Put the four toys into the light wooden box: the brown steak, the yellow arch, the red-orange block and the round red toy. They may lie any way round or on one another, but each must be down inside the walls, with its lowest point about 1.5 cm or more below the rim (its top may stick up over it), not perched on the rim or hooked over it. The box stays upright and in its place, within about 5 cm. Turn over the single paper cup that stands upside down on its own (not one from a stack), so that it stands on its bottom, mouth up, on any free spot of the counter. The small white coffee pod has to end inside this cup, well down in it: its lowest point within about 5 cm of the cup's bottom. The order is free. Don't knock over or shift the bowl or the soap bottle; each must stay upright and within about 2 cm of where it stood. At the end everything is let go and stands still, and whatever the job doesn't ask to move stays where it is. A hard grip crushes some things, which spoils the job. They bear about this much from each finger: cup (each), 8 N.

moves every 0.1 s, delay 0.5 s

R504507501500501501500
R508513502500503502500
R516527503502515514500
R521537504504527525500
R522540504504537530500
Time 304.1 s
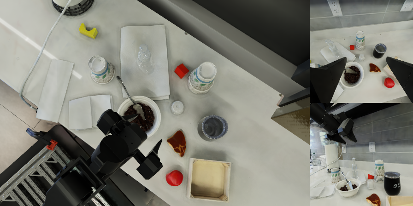C580 R497683267559561553568499427086

R520538503503542530500
R519537501501546526500
R518537501499547523500
R517540500498549516500
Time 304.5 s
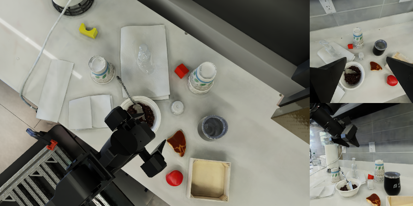C580 R502690268557567547557508418086

R517543499497550512500
R515547496496544507500
R513549494495536504500
R508536495495519503500
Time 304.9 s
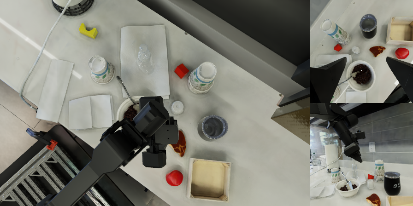C580 R510706270546587517496521402086

R505523497496507503500
R502509499
R501503499
hold
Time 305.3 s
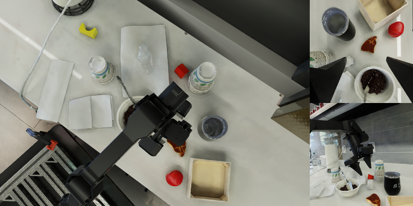C580 R517727269531593483432510428086

hold
hold
hold
hold
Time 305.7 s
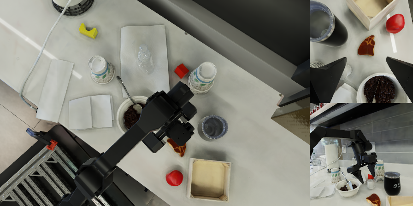C580 R518733268528594478427505431086

hold
R501509499499500501500
R502518498497500502500
R504536495496499503500
R506551492496499504500
R507548492498500503500
R505537493
R503524497
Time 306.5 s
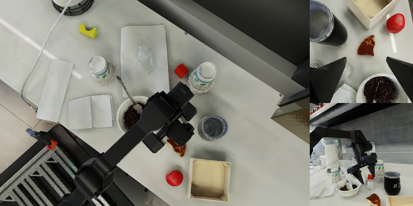C580 R518735267527594477427504432086

R502517498
R502508499
R500504500
R500502500
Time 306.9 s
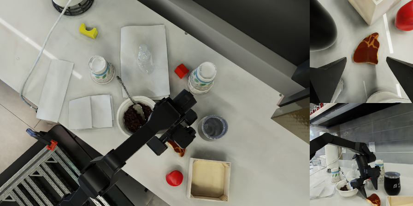C580 R520752264524593473427499431086

hold
hold
hold
R500501500500500501495
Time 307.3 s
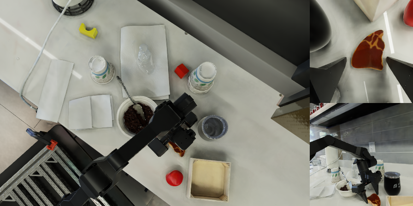C580 R521758264524594474427499431086

R500501500500499501495
R499501499499500500490
R499501499499500500490
R499501499500500501495
R500501500500500500490
R500492500500500500490
R498484501500500500490
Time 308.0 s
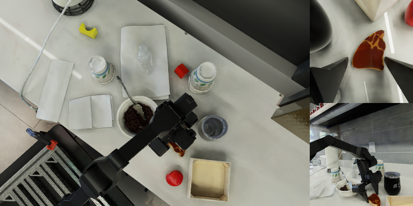C580 R522758264524594474428500431078

R498464496500496501490
R497448491501492502495
R498443476503483503490
R497447462503476505495
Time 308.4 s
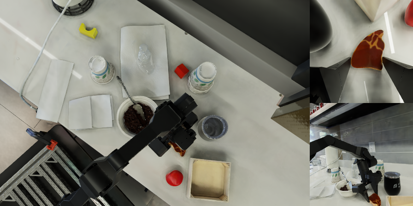C580 R521757264524594474428500431066

R507460450503472504495
R514469444503472503495
R531486447502474501505
R544497454502475498500
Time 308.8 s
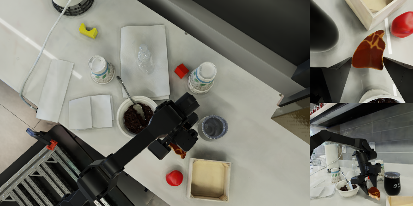C580 R520744261523594476433497426063

R549512469501479497500
R550522480501484497500
R534534493500492498500
R517538497
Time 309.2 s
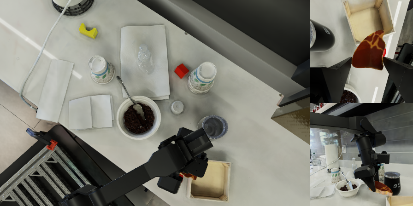C580 R524729241523597488464497407063

R505535501
R503529500
R501519500
R501513500
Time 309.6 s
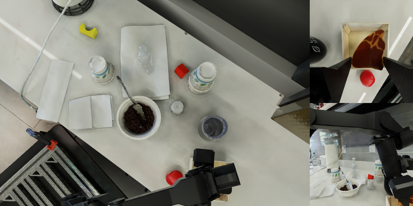C580 R544738229526596497490499400064

R501505500
hold
R501498500
R501498500
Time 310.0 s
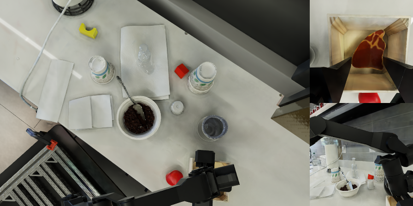C580 R545750229526596496490499401064

R501497500
R501497500
hold
hold
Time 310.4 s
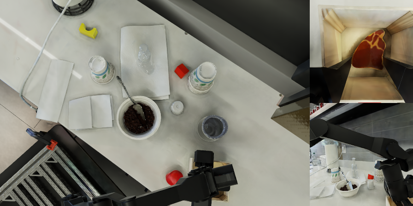C580 R545753229526596496490499401064

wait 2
R500500500500500500514
R500500500500500500509
hold
R500500500500500500495
R500500500500500500505
hold
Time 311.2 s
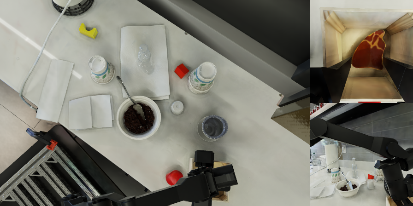C580 R545752229527596496490499401066

hold
R500493500
R500486500
R500474500
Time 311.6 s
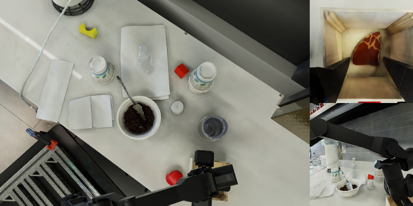C580 R545752229527596496490499401072

R500466500
R489463501500495502500
R477464501499490505500
R458468501499481508500
R448471502500476509500
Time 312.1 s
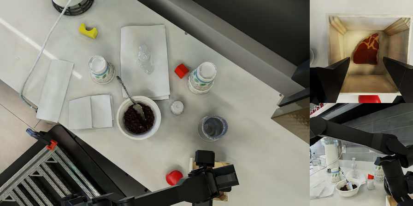C580 R545748229527596496490499401072

R449483502500479508500
R457492502500484506500
R474504501500492503500
R487511501500497501500
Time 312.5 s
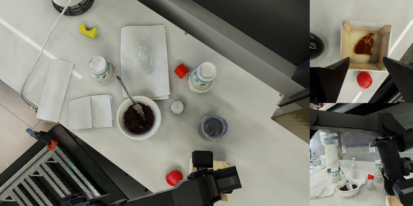C580 R539734229523597498499498400072

R496509500
R499503500
hold
hold
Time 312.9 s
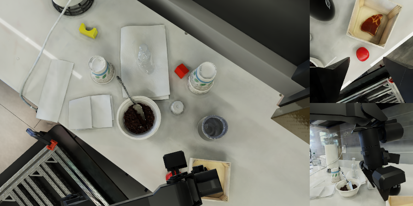C580 R520728229513599503527499404072

hold
R498508500500498500506
R497518500500497500506
R498537501500496500500
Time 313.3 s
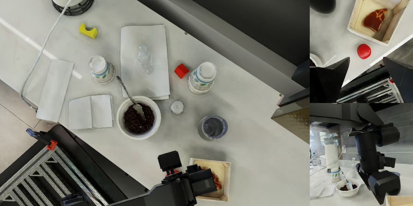C580 R519730229513599503527499404072

R499550500500495500500
R499548500500497501500
R500537500
R500525500
R500518500
R500509501
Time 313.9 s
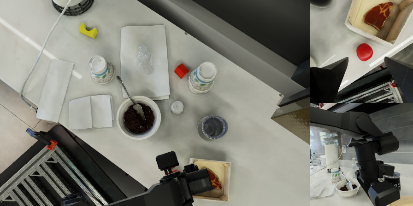C580 R518740229513599503530499405078

R500503501
hold
hold
R500500500500500500495
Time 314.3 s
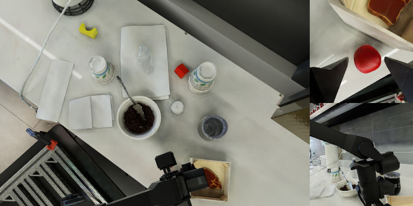C580 R518753229513599504533499405078

R500501500500500500495
R500500500500500500492
R500500500500500500492
R500500499500500500492
R500500500500500500492
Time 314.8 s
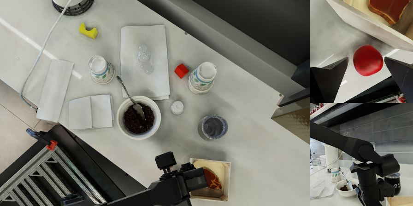C580 R518755229513599504533499405075

R500491500500500500492
R500482500500500500492
R505461500500505499492
R509446499500510499492
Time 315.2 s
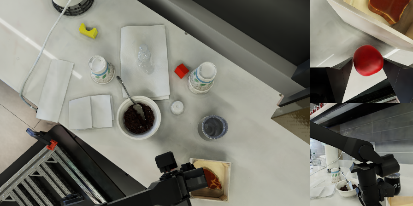C580 R518755229513599504533499405060

R525444497500520498492
R538453495500526498492
R545477495500524497492
R545496495500520498492
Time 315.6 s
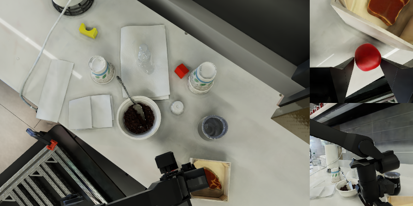C580 R518750229513599504532499405047

R533522496500512499495
R520535497500506499495
R508539499500502500506
R503534500
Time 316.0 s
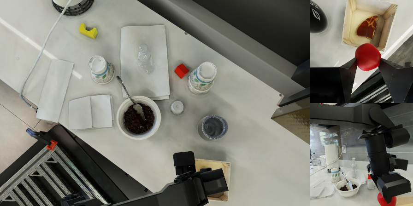C580 R531729228516599499501499400039

R500525499
R500516500
R500507500
R500503500
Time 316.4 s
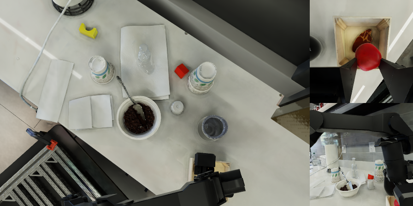C580 R541740227517599497489499401038

hold
hold
R500501499500500500525
R500501500500500500525
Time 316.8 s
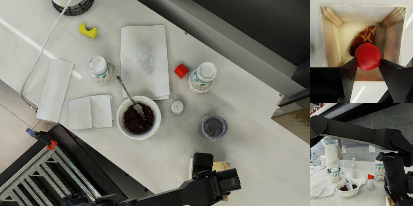C580 R541748227517599497489499401038

R500501500500500500515
hold
hold
hold
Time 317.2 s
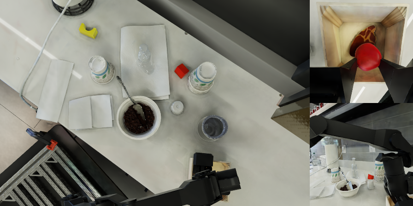C580 R541748227517598497489499401043

hold
R500491500
R500483500
R496474504500499500500
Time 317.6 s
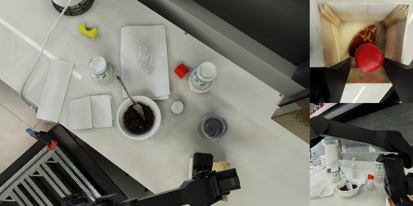C580 R541749227517599497489499401063

R493469507500498500500
R477471521500492497500
R464475533500487492500
R453482544501482488500
R451484546501480484500
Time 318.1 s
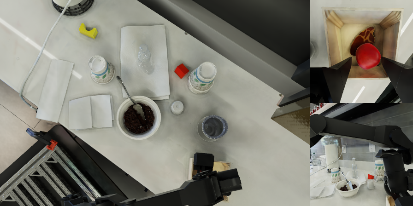C580 R541745227517599497489499401063

R449488547503478482500
R450488547504476480500
R450490547507475479500
R449490547508475478500
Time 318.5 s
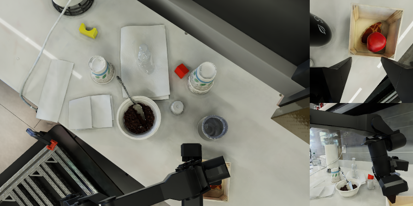C580 R530734237523597500502500400063

R449490548511476479500
R449491549512476480500
R448491548513476482500
R448491548514477483500
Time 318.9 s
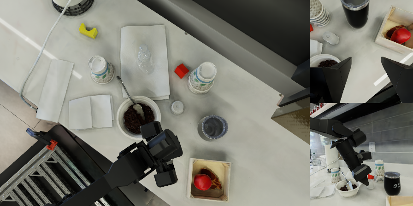C580 R509728256545588516533500406063

R448492549515478486500
R448492549516479487500
R447494549514481490500
R448496548512483493500
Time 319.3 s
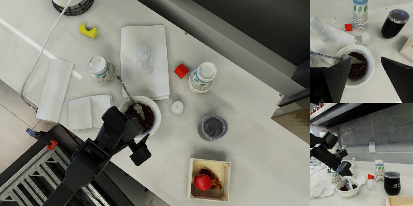C580 R488724275557568546563500422063

R452502546508485496500
R455507544504486498500
R471511531501491499500
R486512518500496500500
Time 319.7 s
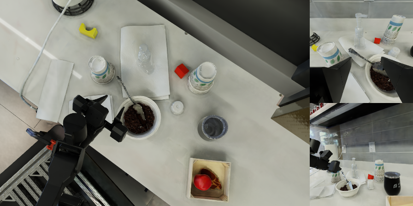C580 R467721294549545575584500445063

R496508507
R499503502
hold
hold
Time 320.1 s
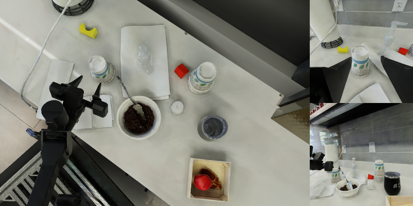C580 R448723312534535587593500463063

hold
hold
R504503506503501499524
R507507512506501498524
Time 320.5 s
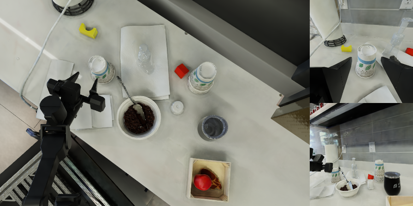C580 R446725315533535588594500465063

R511516519515502494513
R514523524521503491500
R512530522520502491500
R510533519517502493500
R507528514510501496500
R505521510503500499500
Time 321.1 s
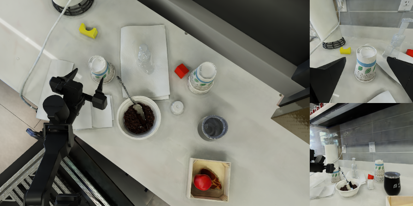C580 R448728318534528590593501464088

R502515508
R502513507
R501507504
R501503501
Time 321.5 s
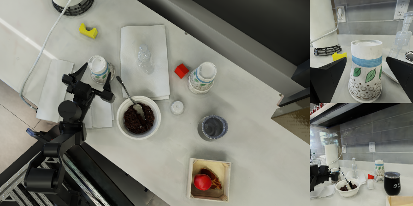C580 R452739326539501592592501461086

hold
hold
hold
hold
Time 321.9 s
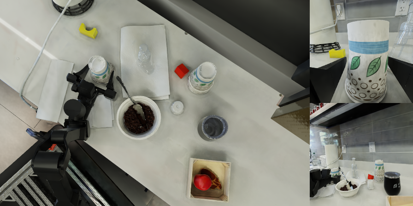C580 R454746329539500592592500461086

hold
hold
hold
hold
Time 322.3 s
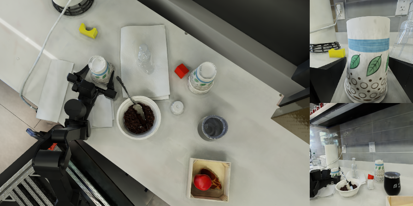C580 R454746329539500592592501461086

hold
hold
R500500500500500500495
R499500501500500500495
R500500500500500500495
R500499500501500500495
R500500500500500500495
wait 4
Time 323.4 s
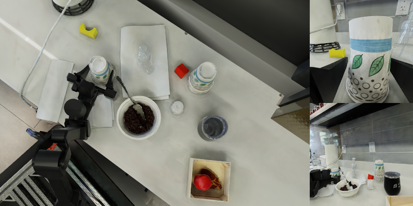C580 R454746330538500592592501462075

R500490500
R500481500
R500459500
R500443500
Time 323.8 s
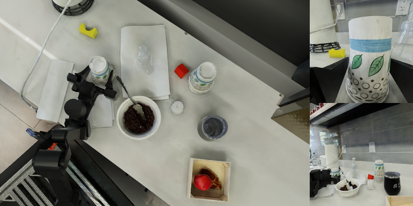C580 R454746330538500592592501462075

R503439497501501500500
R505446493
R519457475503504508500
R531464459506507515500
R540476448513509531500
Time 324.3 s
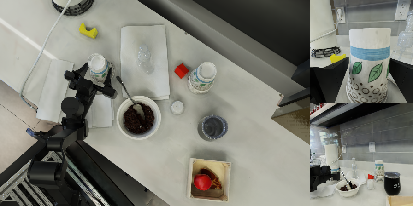C580 R454732330538500592592501462075

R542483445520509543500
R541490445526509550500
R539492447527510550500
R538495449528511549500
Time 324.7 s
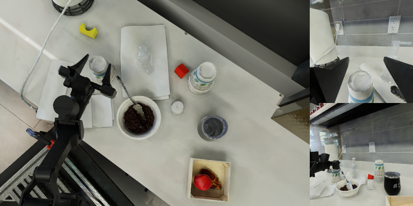C580 R461713321544501590589511456075

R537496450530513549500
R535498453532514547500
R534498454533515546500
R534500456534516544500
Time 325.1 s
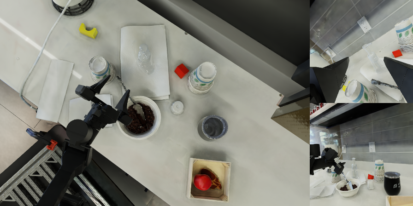C580 R476708302553504584562566457075

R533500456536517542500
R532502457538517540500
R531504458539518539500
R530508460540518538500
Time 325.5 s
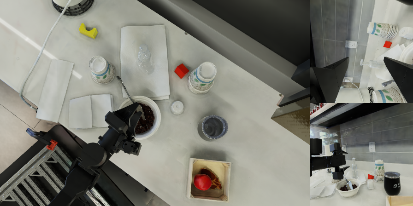C580 R493706280565511575489599494075

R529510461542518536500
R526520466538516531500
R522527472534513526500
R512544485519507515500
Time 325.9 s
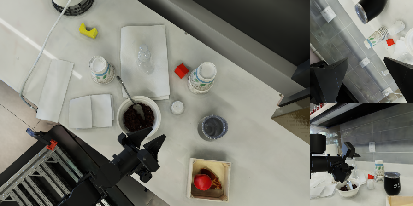C580 R505707265574516565447574542075

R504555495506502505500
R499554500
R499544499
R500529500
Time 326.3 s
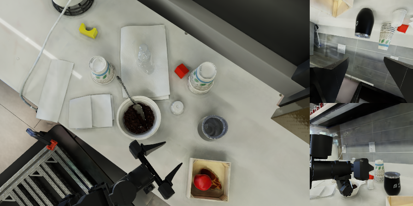C580 R517713250580520556441512580075

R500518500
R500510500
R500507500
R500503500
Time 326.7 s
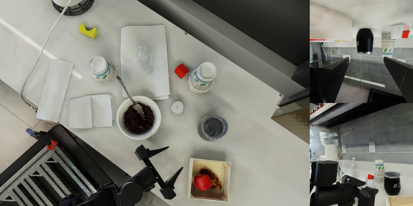C580 R519733248580522555444499583075

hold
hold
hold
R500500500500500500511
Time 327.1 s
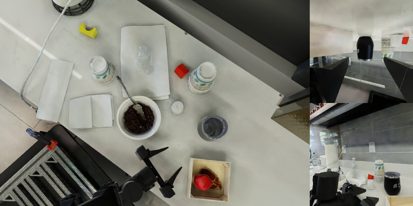C580 R519740247581521555444499583075

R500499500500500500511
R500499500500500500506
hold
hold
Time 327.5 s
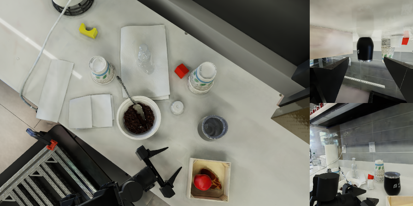C580 R519741247581521555444499583075

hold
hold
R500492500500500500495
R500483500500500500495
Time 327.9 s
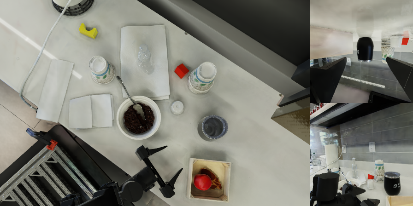C580 R518741247581522555444499583085

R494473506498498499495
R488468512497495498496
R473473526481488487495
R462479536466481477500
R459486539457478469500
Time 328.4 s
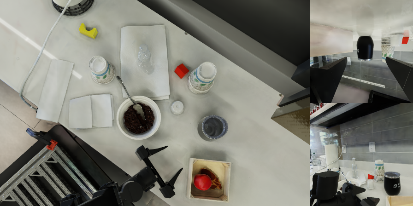C580 R519739247581521555444499583080

R464489534457479467500
R466492532459479466500
R468494530459479465500
R470494529461478463500
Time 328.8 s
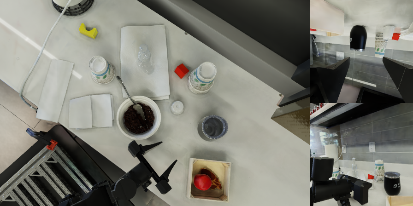C580 R511728255576522561435518574073

R470495528461478462500
R472496527463478461500
R471495528464477460500
R471496528465477459500
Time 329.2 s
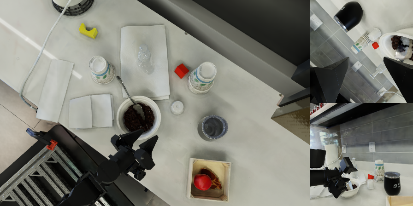C580 R496723269567527569443579525074

R470497529466477459500
R468498530467477458500
R466497532468476457500
R462497537470475456500
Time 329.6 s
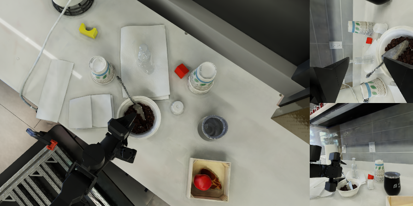C580 R484721280560530574494594466074

R459498541472474457500
R457503544483478472500
R457507546492483487500
R472512533498491497500
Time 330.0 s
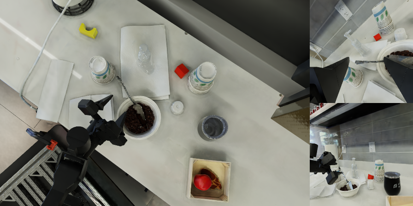C580 R471720292552533579557555439074

R486515520499496499500
R497510507
R499504502
hold
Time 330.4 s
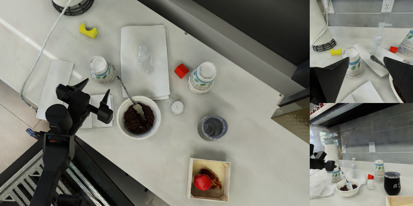C580 R454721308541535584589501455074

hold
hold
hold
R501505506503500499510
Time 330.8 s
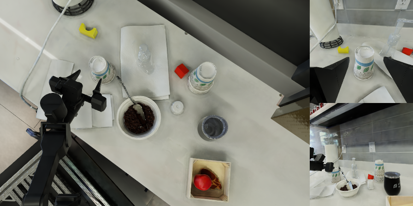C580 R448725315537535586592500461074

R504508512507500497510
R507517518514499494505
R509523522521499491500
R509529520520500491500
R508532518517500492500
R506528514509500496500
R505521510504500499500
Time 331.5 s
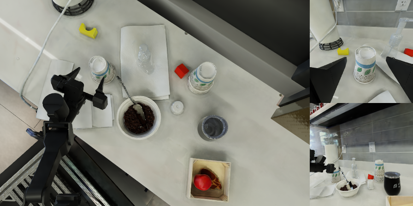C580 R449728319538528588592501461085

R503515508
R503513507
R502506504
R500502501
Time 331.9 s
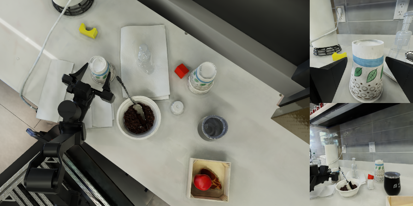C580 R453739326539501592592501461083

hold
hold
hold
hold
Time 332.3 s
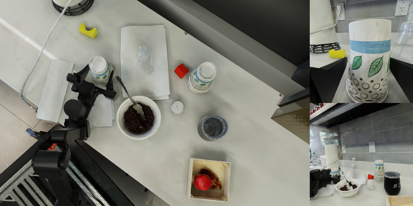C580 R454746329539500592592501461083

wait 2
R500499500500500500495
R500497500500500500495
R500497500500500500495
R500498500499500500496
R500499500499500500495
hold
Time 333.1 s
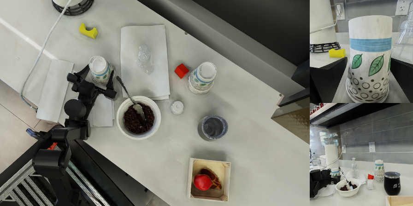C580 R454746330539500592592501461081

hold
hold
hold
hold
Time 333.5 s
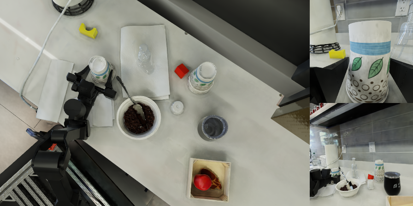C580 R454745330539500592592501461074

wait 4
R500490500
R500481500
R500476500
R500477500
R500486501
R500495501
hold
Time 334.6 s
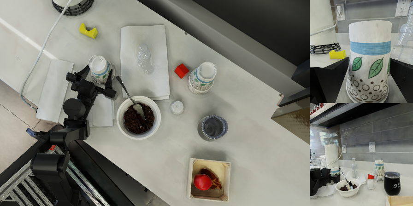C580 R454741330539500592592501461074

hold
R500492500
R500483500
R501465500
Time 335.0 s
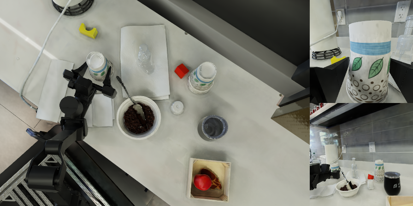C580 R454736330539500592592500461074

R501452499
R510452487501503500500
R519461475501505500500
R532472460507507517500
R538478450513507534500
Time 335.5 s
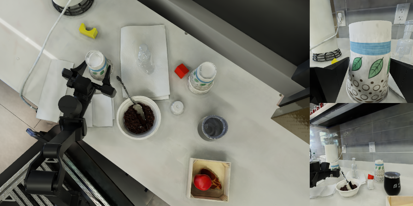C580 R454731330539500592592500461074

R541486446520508545500
R541491447523509548500
R539495449526511549500
R537496451527512548500
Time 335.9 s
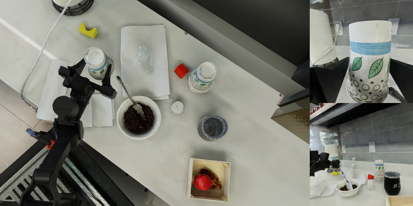C580 R459713323543500590590504457074

R536498453528513546500
R536498454529514545500
R533500456531514544500
R532500457532516543500
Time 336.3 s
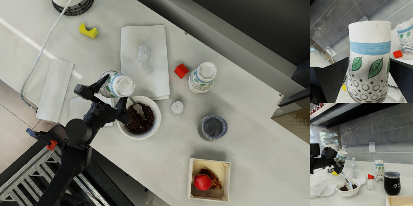C580 R476707303553505585563565457074

R532502458533517541500
R532502459535517540500
R531505459537517539500
R529506461538518537500
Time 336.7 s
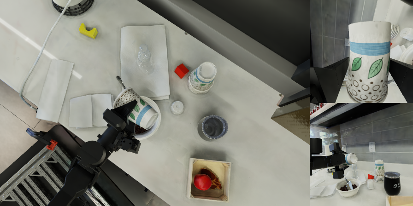C580 R491706284564511576502599484074

R528510462539518535500
R528514464540518534500
R523524471533515528500
R517531478526512521500
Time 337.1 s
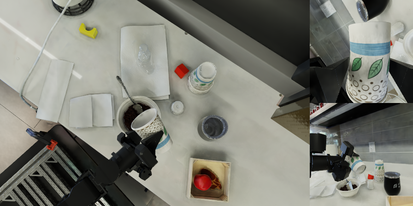C580 R504707267573518566450579534074

R509546488513506510500
R503556496505502503500
R499551500
R500540500
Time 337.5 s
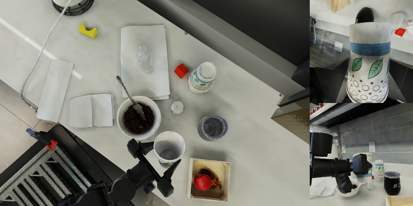C580 R517713251579523556440512579074

R500526500
R500516500
R500509500
R500507499
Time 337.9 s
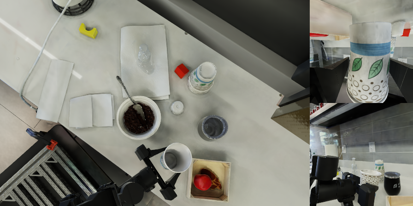C580 R519731248581523554444498583074

R500504499
R500502500
hold
hold
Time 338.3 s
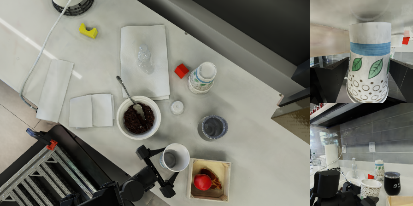C580 R519741248581523554444498583074

R500500499500500500513
R500500499500500500513
R500500500500500500508
hold
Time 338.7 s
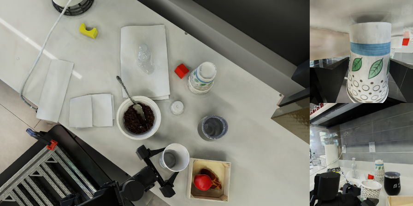C580 R519742248581523554444498583074

hold
hold
R494498496
R487497491
R477495485
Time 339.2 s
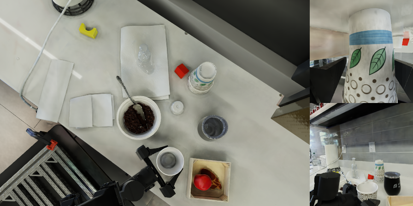C580 R519742247581523555444498583086

R470492481
R473480484
R480469488
R487455498483495496500
R489446505466490491500
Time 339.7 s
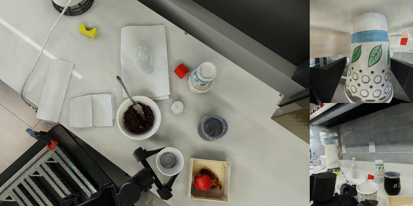C580 R515740245581523554444498583086

R495454517456482486500
R502467524455477485500
R507481529455473485500
R509488530455471485500
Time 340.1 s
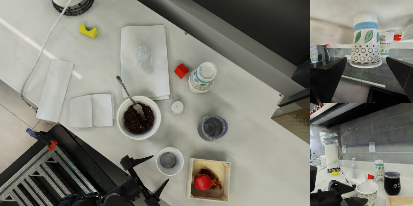C580 R506731239580524555444501583086

R511494530456469484500
R511497529457468485500
R511498528460466484500
R511500528461465484500
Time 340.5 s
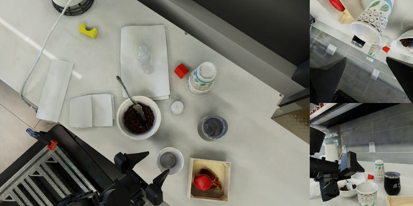C580 R505715247572542556431553549086

R512503528461463485500
R512502528463461486500
R512503528465460487500
R512503529466458487500
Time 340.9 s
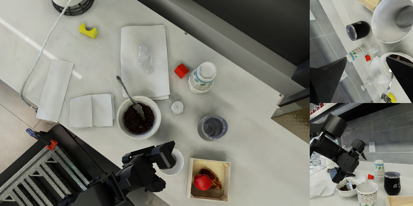C580 R509712259559561553440577478086

R513506531467456488500
R515507533468456490500
R515514535472457492500
R516517535476460492500
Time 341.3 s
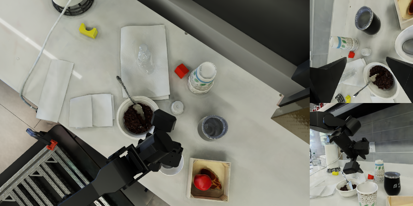C580 R514713272545578544490553416086

R512519525486476496500
R506518513494491499500
R503511504
R501504501
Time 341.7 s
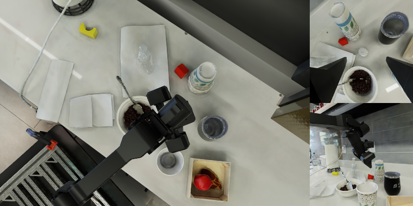C580 R519717285534589531550511414086

hold
hold
R499509500498500502472
R498518500497500504472
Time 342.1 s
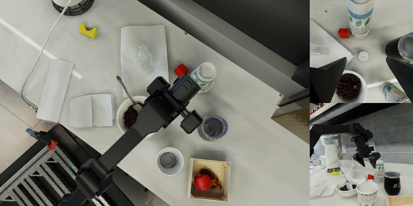C580 R522724292530592526567499426086

R500536501494500507485
R501550501492500509506
R501547501493500508500
R501538501494500506500
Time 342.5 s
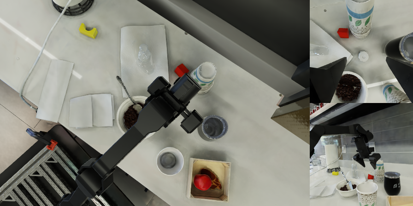C580 R522725292530592526567499426079

R501524502496500504500
R501518501497500503500
R501508500
R500502501
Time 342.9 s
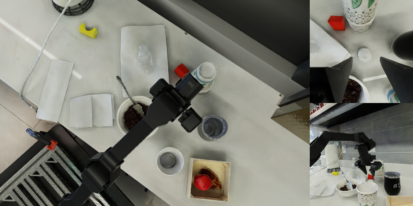C580 R521742292519597517567499426056

hold
hold
hold
R500501500500500500495
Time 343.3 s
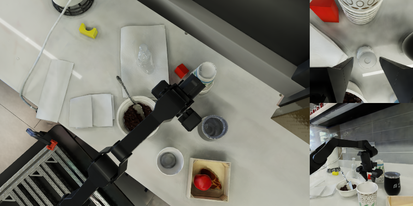C580 R522749292515598513568499426056

R500501500500500500495
R500500500500500500492
R500500500500500500492
R500499500500500500492
R500500500500500500492
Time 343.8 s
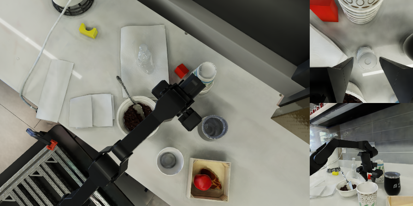C580 R522749292515598513568499426055

R500490500502500498492
R500481500503500496492
R499459496506500493492
R497443492508501492495
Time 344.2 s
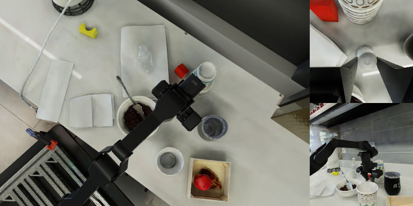C580 R522749292515598513568499426039

R491436479506502493495
R485438467504503496506
R479450452500505500500
R475462444497506503500
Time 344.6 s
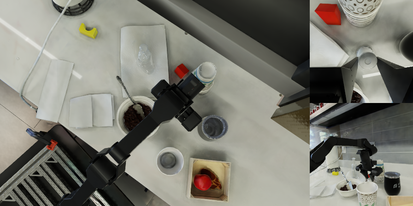C580 R522744292518597516568499426036

R473482437495508506500
R471493433496510506500
R475507435496512506500
R478513438496513507500
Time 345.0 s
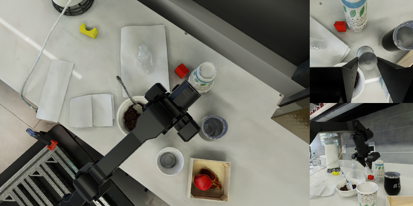C580 R517717280527594522564500423036

R486509455498510504500
R494503471499508502500
R498499488500504500500
R499499496
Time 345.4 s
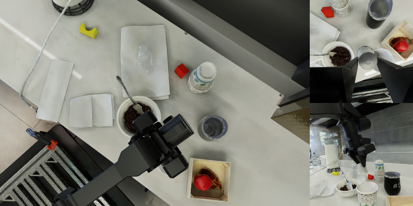C580 R508712257522597514555499416036

hold
hold
hold
R505500502
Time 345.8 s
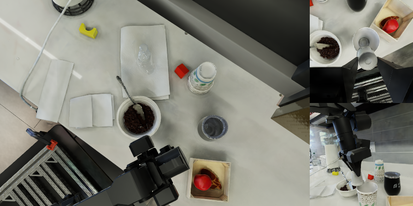C580 R504715241519598508543499410036

R510499504
R517502507
R522505509
R517518507498500505500
R510529504496500509500
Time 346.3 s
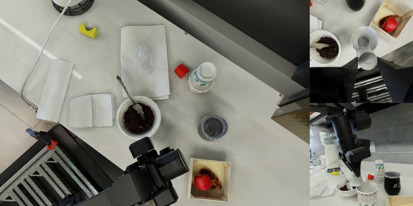C580 R504715240519598508543499410036

R506535504496500508500
R506535504498500504500
R505529504
R504522502
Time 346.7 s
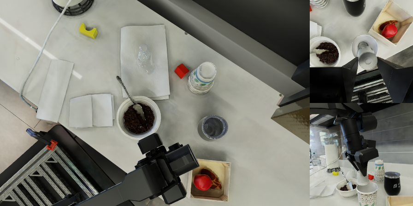C580 R510716243518598508543499410036

R503518502
R503517502
R502514502
R502511501
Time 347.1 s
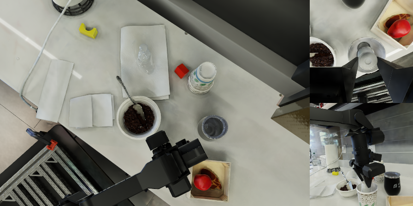C580 R513729245510599504543499410036

R501506501
R500503500
hold
hold
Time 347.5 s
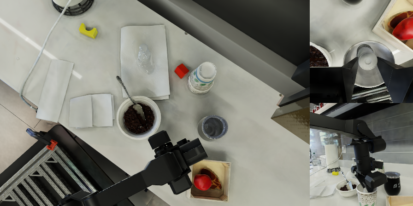C580 R514737245510599504543499410036

hold
R500500500500499500514
R500500500500499500508
hold
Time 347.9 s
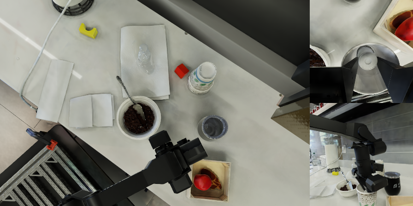C580 R514739246510599504543499410036

hold
hold
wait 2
R500492500
R500485501
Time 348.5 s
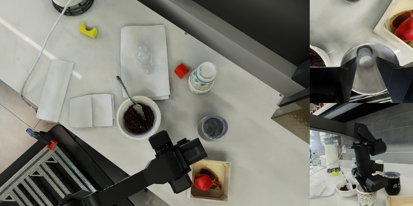C580 R514739246510599504543499410042

R500473500
R500467500
R491470512500496500500
R481479523500491499500
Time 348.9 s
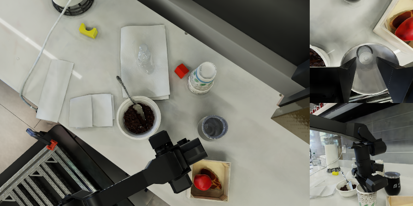C580 R514739246510599504543499410042

R469490538502485495500
R463495547505481491500
R458500554508479488500
R458502554509479487500
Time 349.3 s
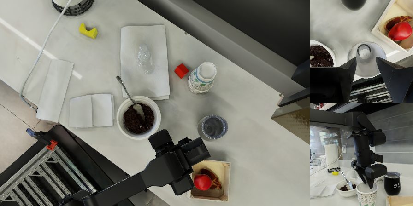C580 R514728246510599504544499410042

R458504553511480487500
R459505554513481487500
R459506553516482487500
R458506554517482488500
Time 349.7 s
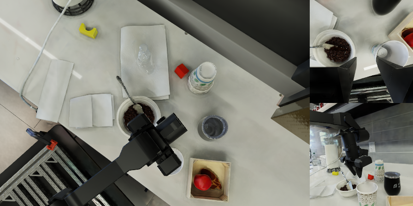C580 R501724262516598511563499422042

R458506554518484490500
R458506554518485491500
R457507554519486492500
R458507554519487493500
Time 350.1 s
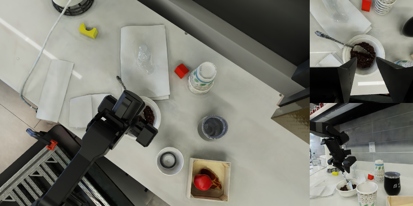C580 R484726283527590533581497442042

R458509554517488495500
R459508554516489497500
R459509554514490498500
R460511554513491499500
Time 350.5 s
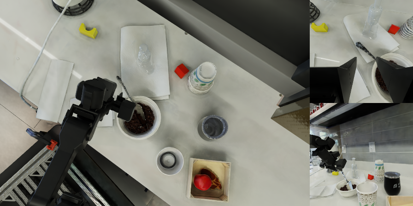C580 R467728305528574561592497460042

R465512552508492499500
R471512549503493500500
R483511535501496500500
R492510522
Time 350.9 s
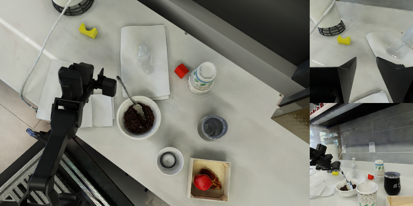C580 R448732329519554582597500477042

R499506510
R499501504
hold
hold
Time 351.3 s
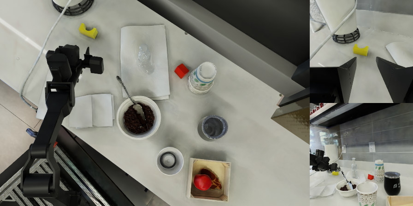C580 R436737346512548587599500486042

hold
R500505508500500500540
R501509515500500500540
R503521528500500500528
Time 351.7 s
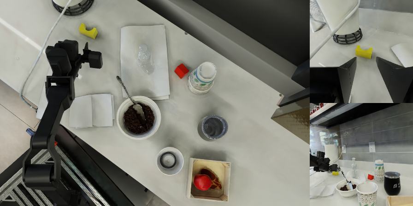C580 R435739350512548587599500487042

R506529539499501500506
R505527536
R504521529
R503514519
R501510513
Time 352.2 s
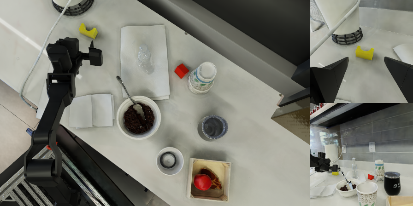C580 R435743355512548587599500486085

R501504506
R500501502
hold
hold
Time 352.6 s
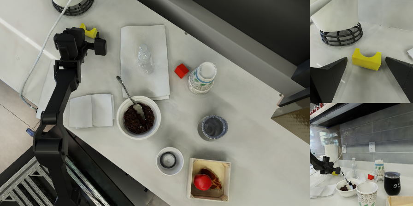C580 R437752367513549587599500486083

R500500501501500500495
R500500501501500500495
R500500500500500500492
R500501499499500500492
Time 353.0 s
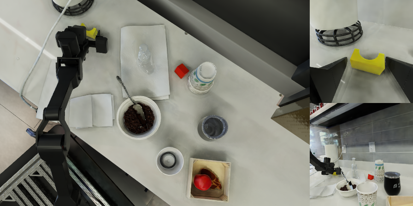C580 R437754369513549586599500485083

R500499500500500500492
R500500500500500500492
R500492497500500500492
R500483493500500500492
R501467486500500500492
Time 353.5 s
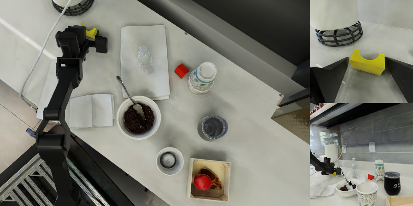C580 R437754369513548587599500485071

R502455480500500500495
R514452470499501498495
R526457461497502496506
R538469453493502494500
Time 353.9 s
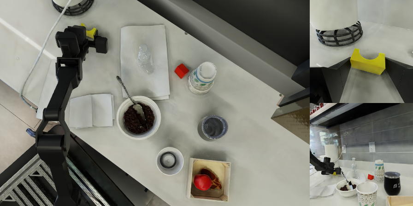C580 R437752368513549586599500485064

R542475449491501493500
R545482447489500492500
R546485447488499491500
R547489447487498492500
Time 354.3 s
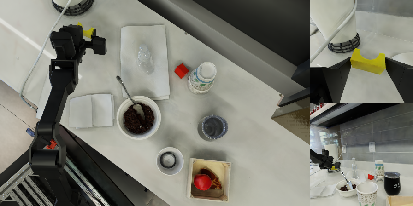C580 R441735359514549586599499485063

R546491446487498492500
R547493446486498493500
R547495446486498494500
R547496446486498496500
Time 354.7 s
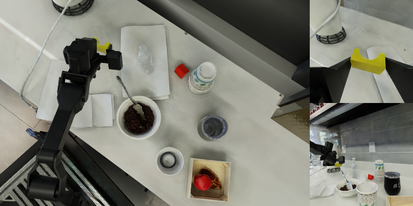C580 R459725339520557579598487484063

R547496446487499498500
R547497446488499499500
R548498445488499500500
R548500446490499501500
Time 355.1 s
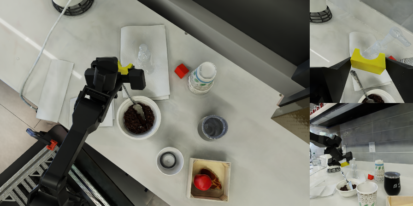C580 R478722318525569568596474491063

R547501447491500502500
R548503447493501502500
R547503447494501502500
R547504448496502503500
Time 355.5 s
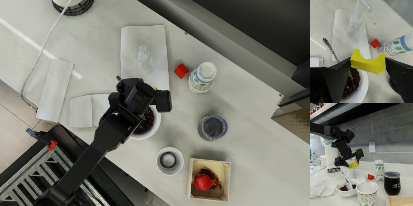C580 R498720297526579556595470497063

R547505448497502503500
R547508448498504503500
R547510448498505503500
R546514450499508502500
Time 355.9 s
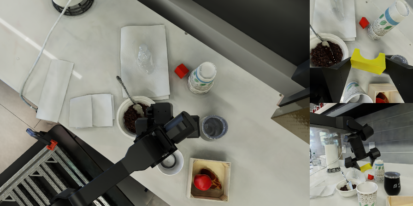C580 R518721275524585546596473500063

R545517452500510501500
R532524466500508500500
R519529478500505500500
R508532492
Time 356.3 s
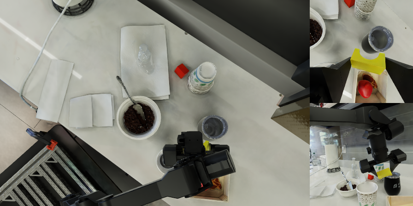C580 R537724254523588541597477497063

R502533497
R499525501
R499517501
R500507500
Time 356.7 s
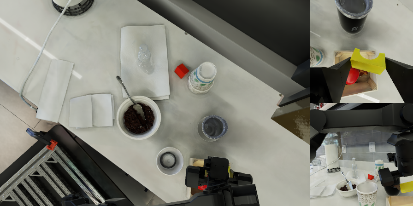C580 R553734238526589538596478485063

hold
hold
hold
hold
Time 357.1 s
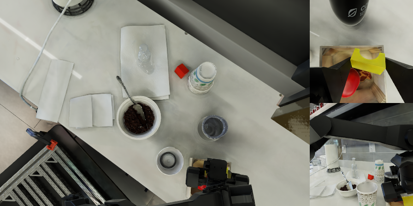C580 R554744237526589538596478484063

hold
hold
R500500500500500500514
R500500500500500500513
R500500500500500500508
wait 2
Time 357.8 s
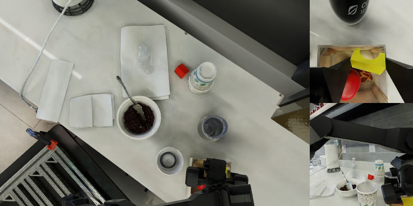C580 R554745237526589538596478484063

hold
R500491500
R500483500
R497471505
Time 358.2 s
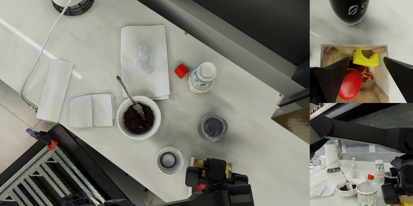C580 R554745237526589538596478484074

R494466510
R483465528502504500500
R474466543503509500500
R468475555506516500500
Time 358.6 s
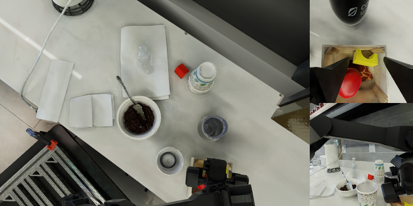C580 R554742237526589538596478484074

R467479558508520500500
R466487559513522500500
R465490561515523501500
R467496561518522502500
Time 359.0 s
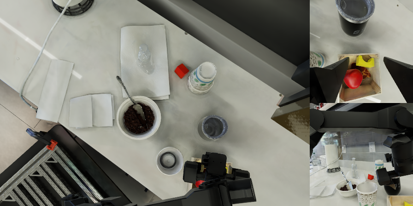C580 R549729244528588538596478481074

R468500562520522503500
R472509564522519503500
R476515564521516504500
R488526555515509503500
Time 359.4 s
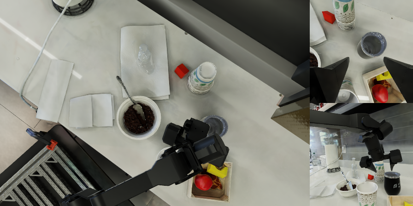C580 R535722268538583541587483454074

R497533549509504503500
R504530531504501501500
R506521518
R506508506
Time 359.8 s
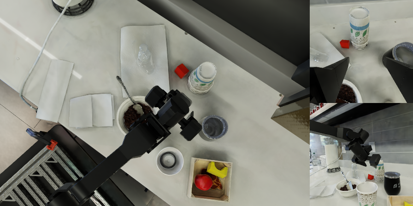C580 R523723293548572549570502429074

R502503502
hold
hold
R500503504499500500476
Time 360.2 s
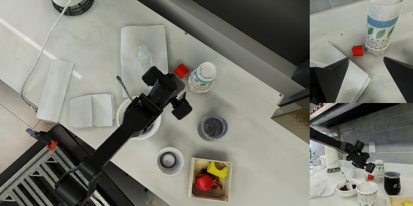C580 R521735310549568555565514426074

R499505508499500500476
R499513518500500500487
R500518525500501500508
R503524530
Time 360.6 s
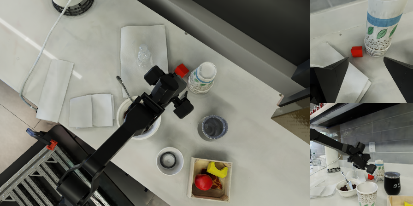C580 R522736311549568555565513425074

R506527529500502500500
R510527522
R511522516
R509518511
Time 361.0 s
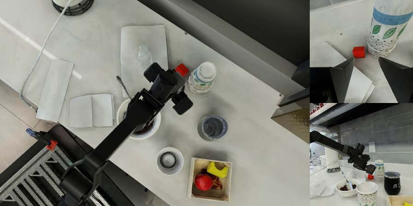C580 R522739315549568555566513426051

R507514509
R505511507
R505508505
R502505503
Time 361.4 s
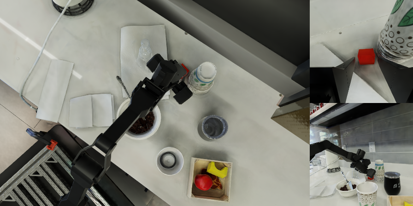C580 R524749325550568554564513424049

R501502501
hold
hold
hold
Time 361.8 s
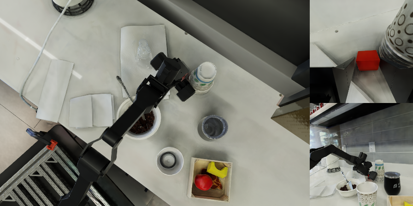C580 R527755328550568553564513424049

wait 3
R500501499500501500495
R500501499500500500495
R500500499500500500492
R500500499500500500492
R500500499500500500492
R500500499500500500492
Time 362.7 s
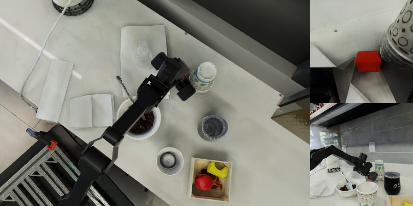C580 R527756329550568553564513424048

R497494495500500500495
R496489489500500500495
R494482482500500500492
R492478477500500500495
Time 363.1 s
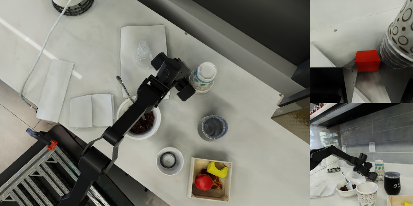C580 R527756329550568553564512424034

R488470467500502500495
R486463459499503500506
R491460450498507502500
R496461444497510503500
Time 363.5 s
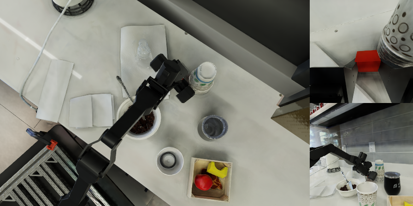C580 R526753326550568553564513424033

R504466439496513503500
R509471437495515504500
R516478436495518504500
R521483435495519504500
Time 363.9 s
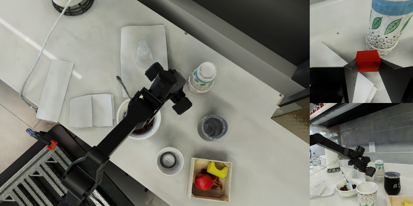C580 R522740312552568552562512422032

R525488435495520504500
R526492435495521505500
R528498435496522505500
R530502436496522505500
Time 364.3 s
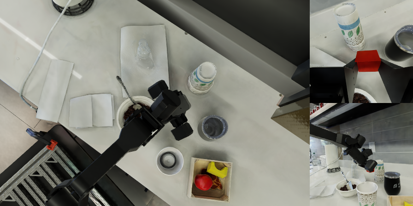C580 R525726288557574537546510412032

R531506437496521504500
R531509437496520504500
R530518440498518503500
R529523442499517502500
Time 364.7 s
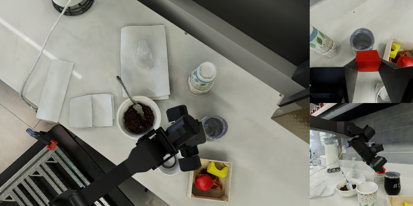C580 R535722262560579516519505402032

R521532459499512501500
R514537474499507500500
R505535490
R501532496
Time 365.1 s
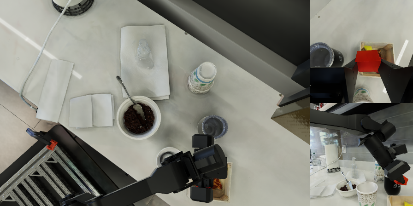C580 R548725237556582495490500400032

R500523500
R500517500
R500508500
R499503500
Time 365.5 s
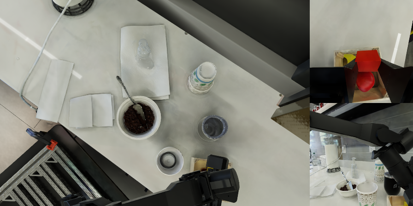C580 R556737222554583485476499403032

hold
hold
hold
hold
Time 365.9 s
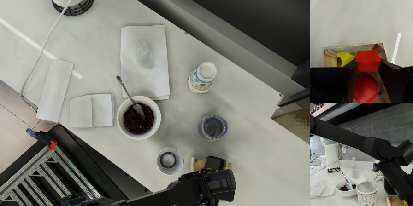C580 R556746222554583485475499403032

hold
hold
R500501500501500501522
R501500500500500500523
R500499500500500500514
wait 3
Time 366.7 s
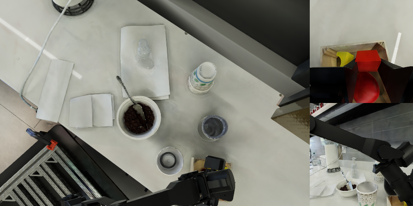C580 R555746222554583485475499403040

hold
R501492500
R500486500
R497475500
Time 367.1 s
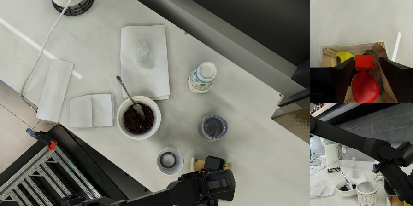C580 R555746222554583485475499403053

R494468499
R482463497
R470464496
R473476496
R482486498
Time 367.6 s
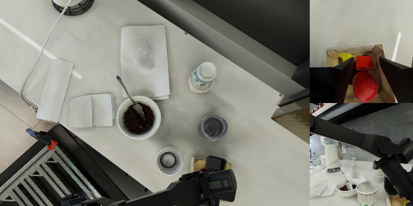C580 R556742222554583485475499403053

R492495498
R497499499
hold
hold
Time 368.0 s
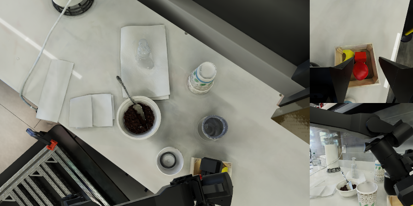C580 R548728221554583486476499403053

R500501500500499500533
R500500500500499500533
R500500500500500500520
hold
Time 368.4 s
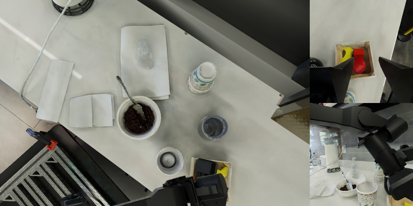C580 R545725221554583486476499403053

hold
hold
hold
hold
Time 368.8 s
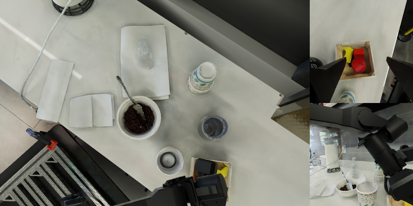C580 R545726221554583486476499403088

hold
hold
hold
hold
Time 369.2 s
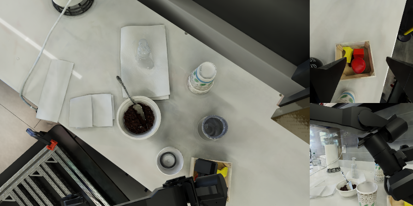C580 R545726220554583486476499403086

hold
hold
hold
hold
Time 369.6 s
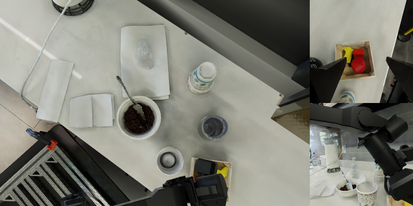C580 R545726220554583486476499403086

hold
hold
hold
hold
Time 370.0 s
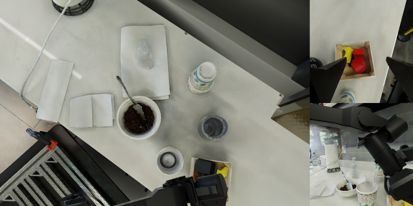C580 R545726220554583486476499403086

done
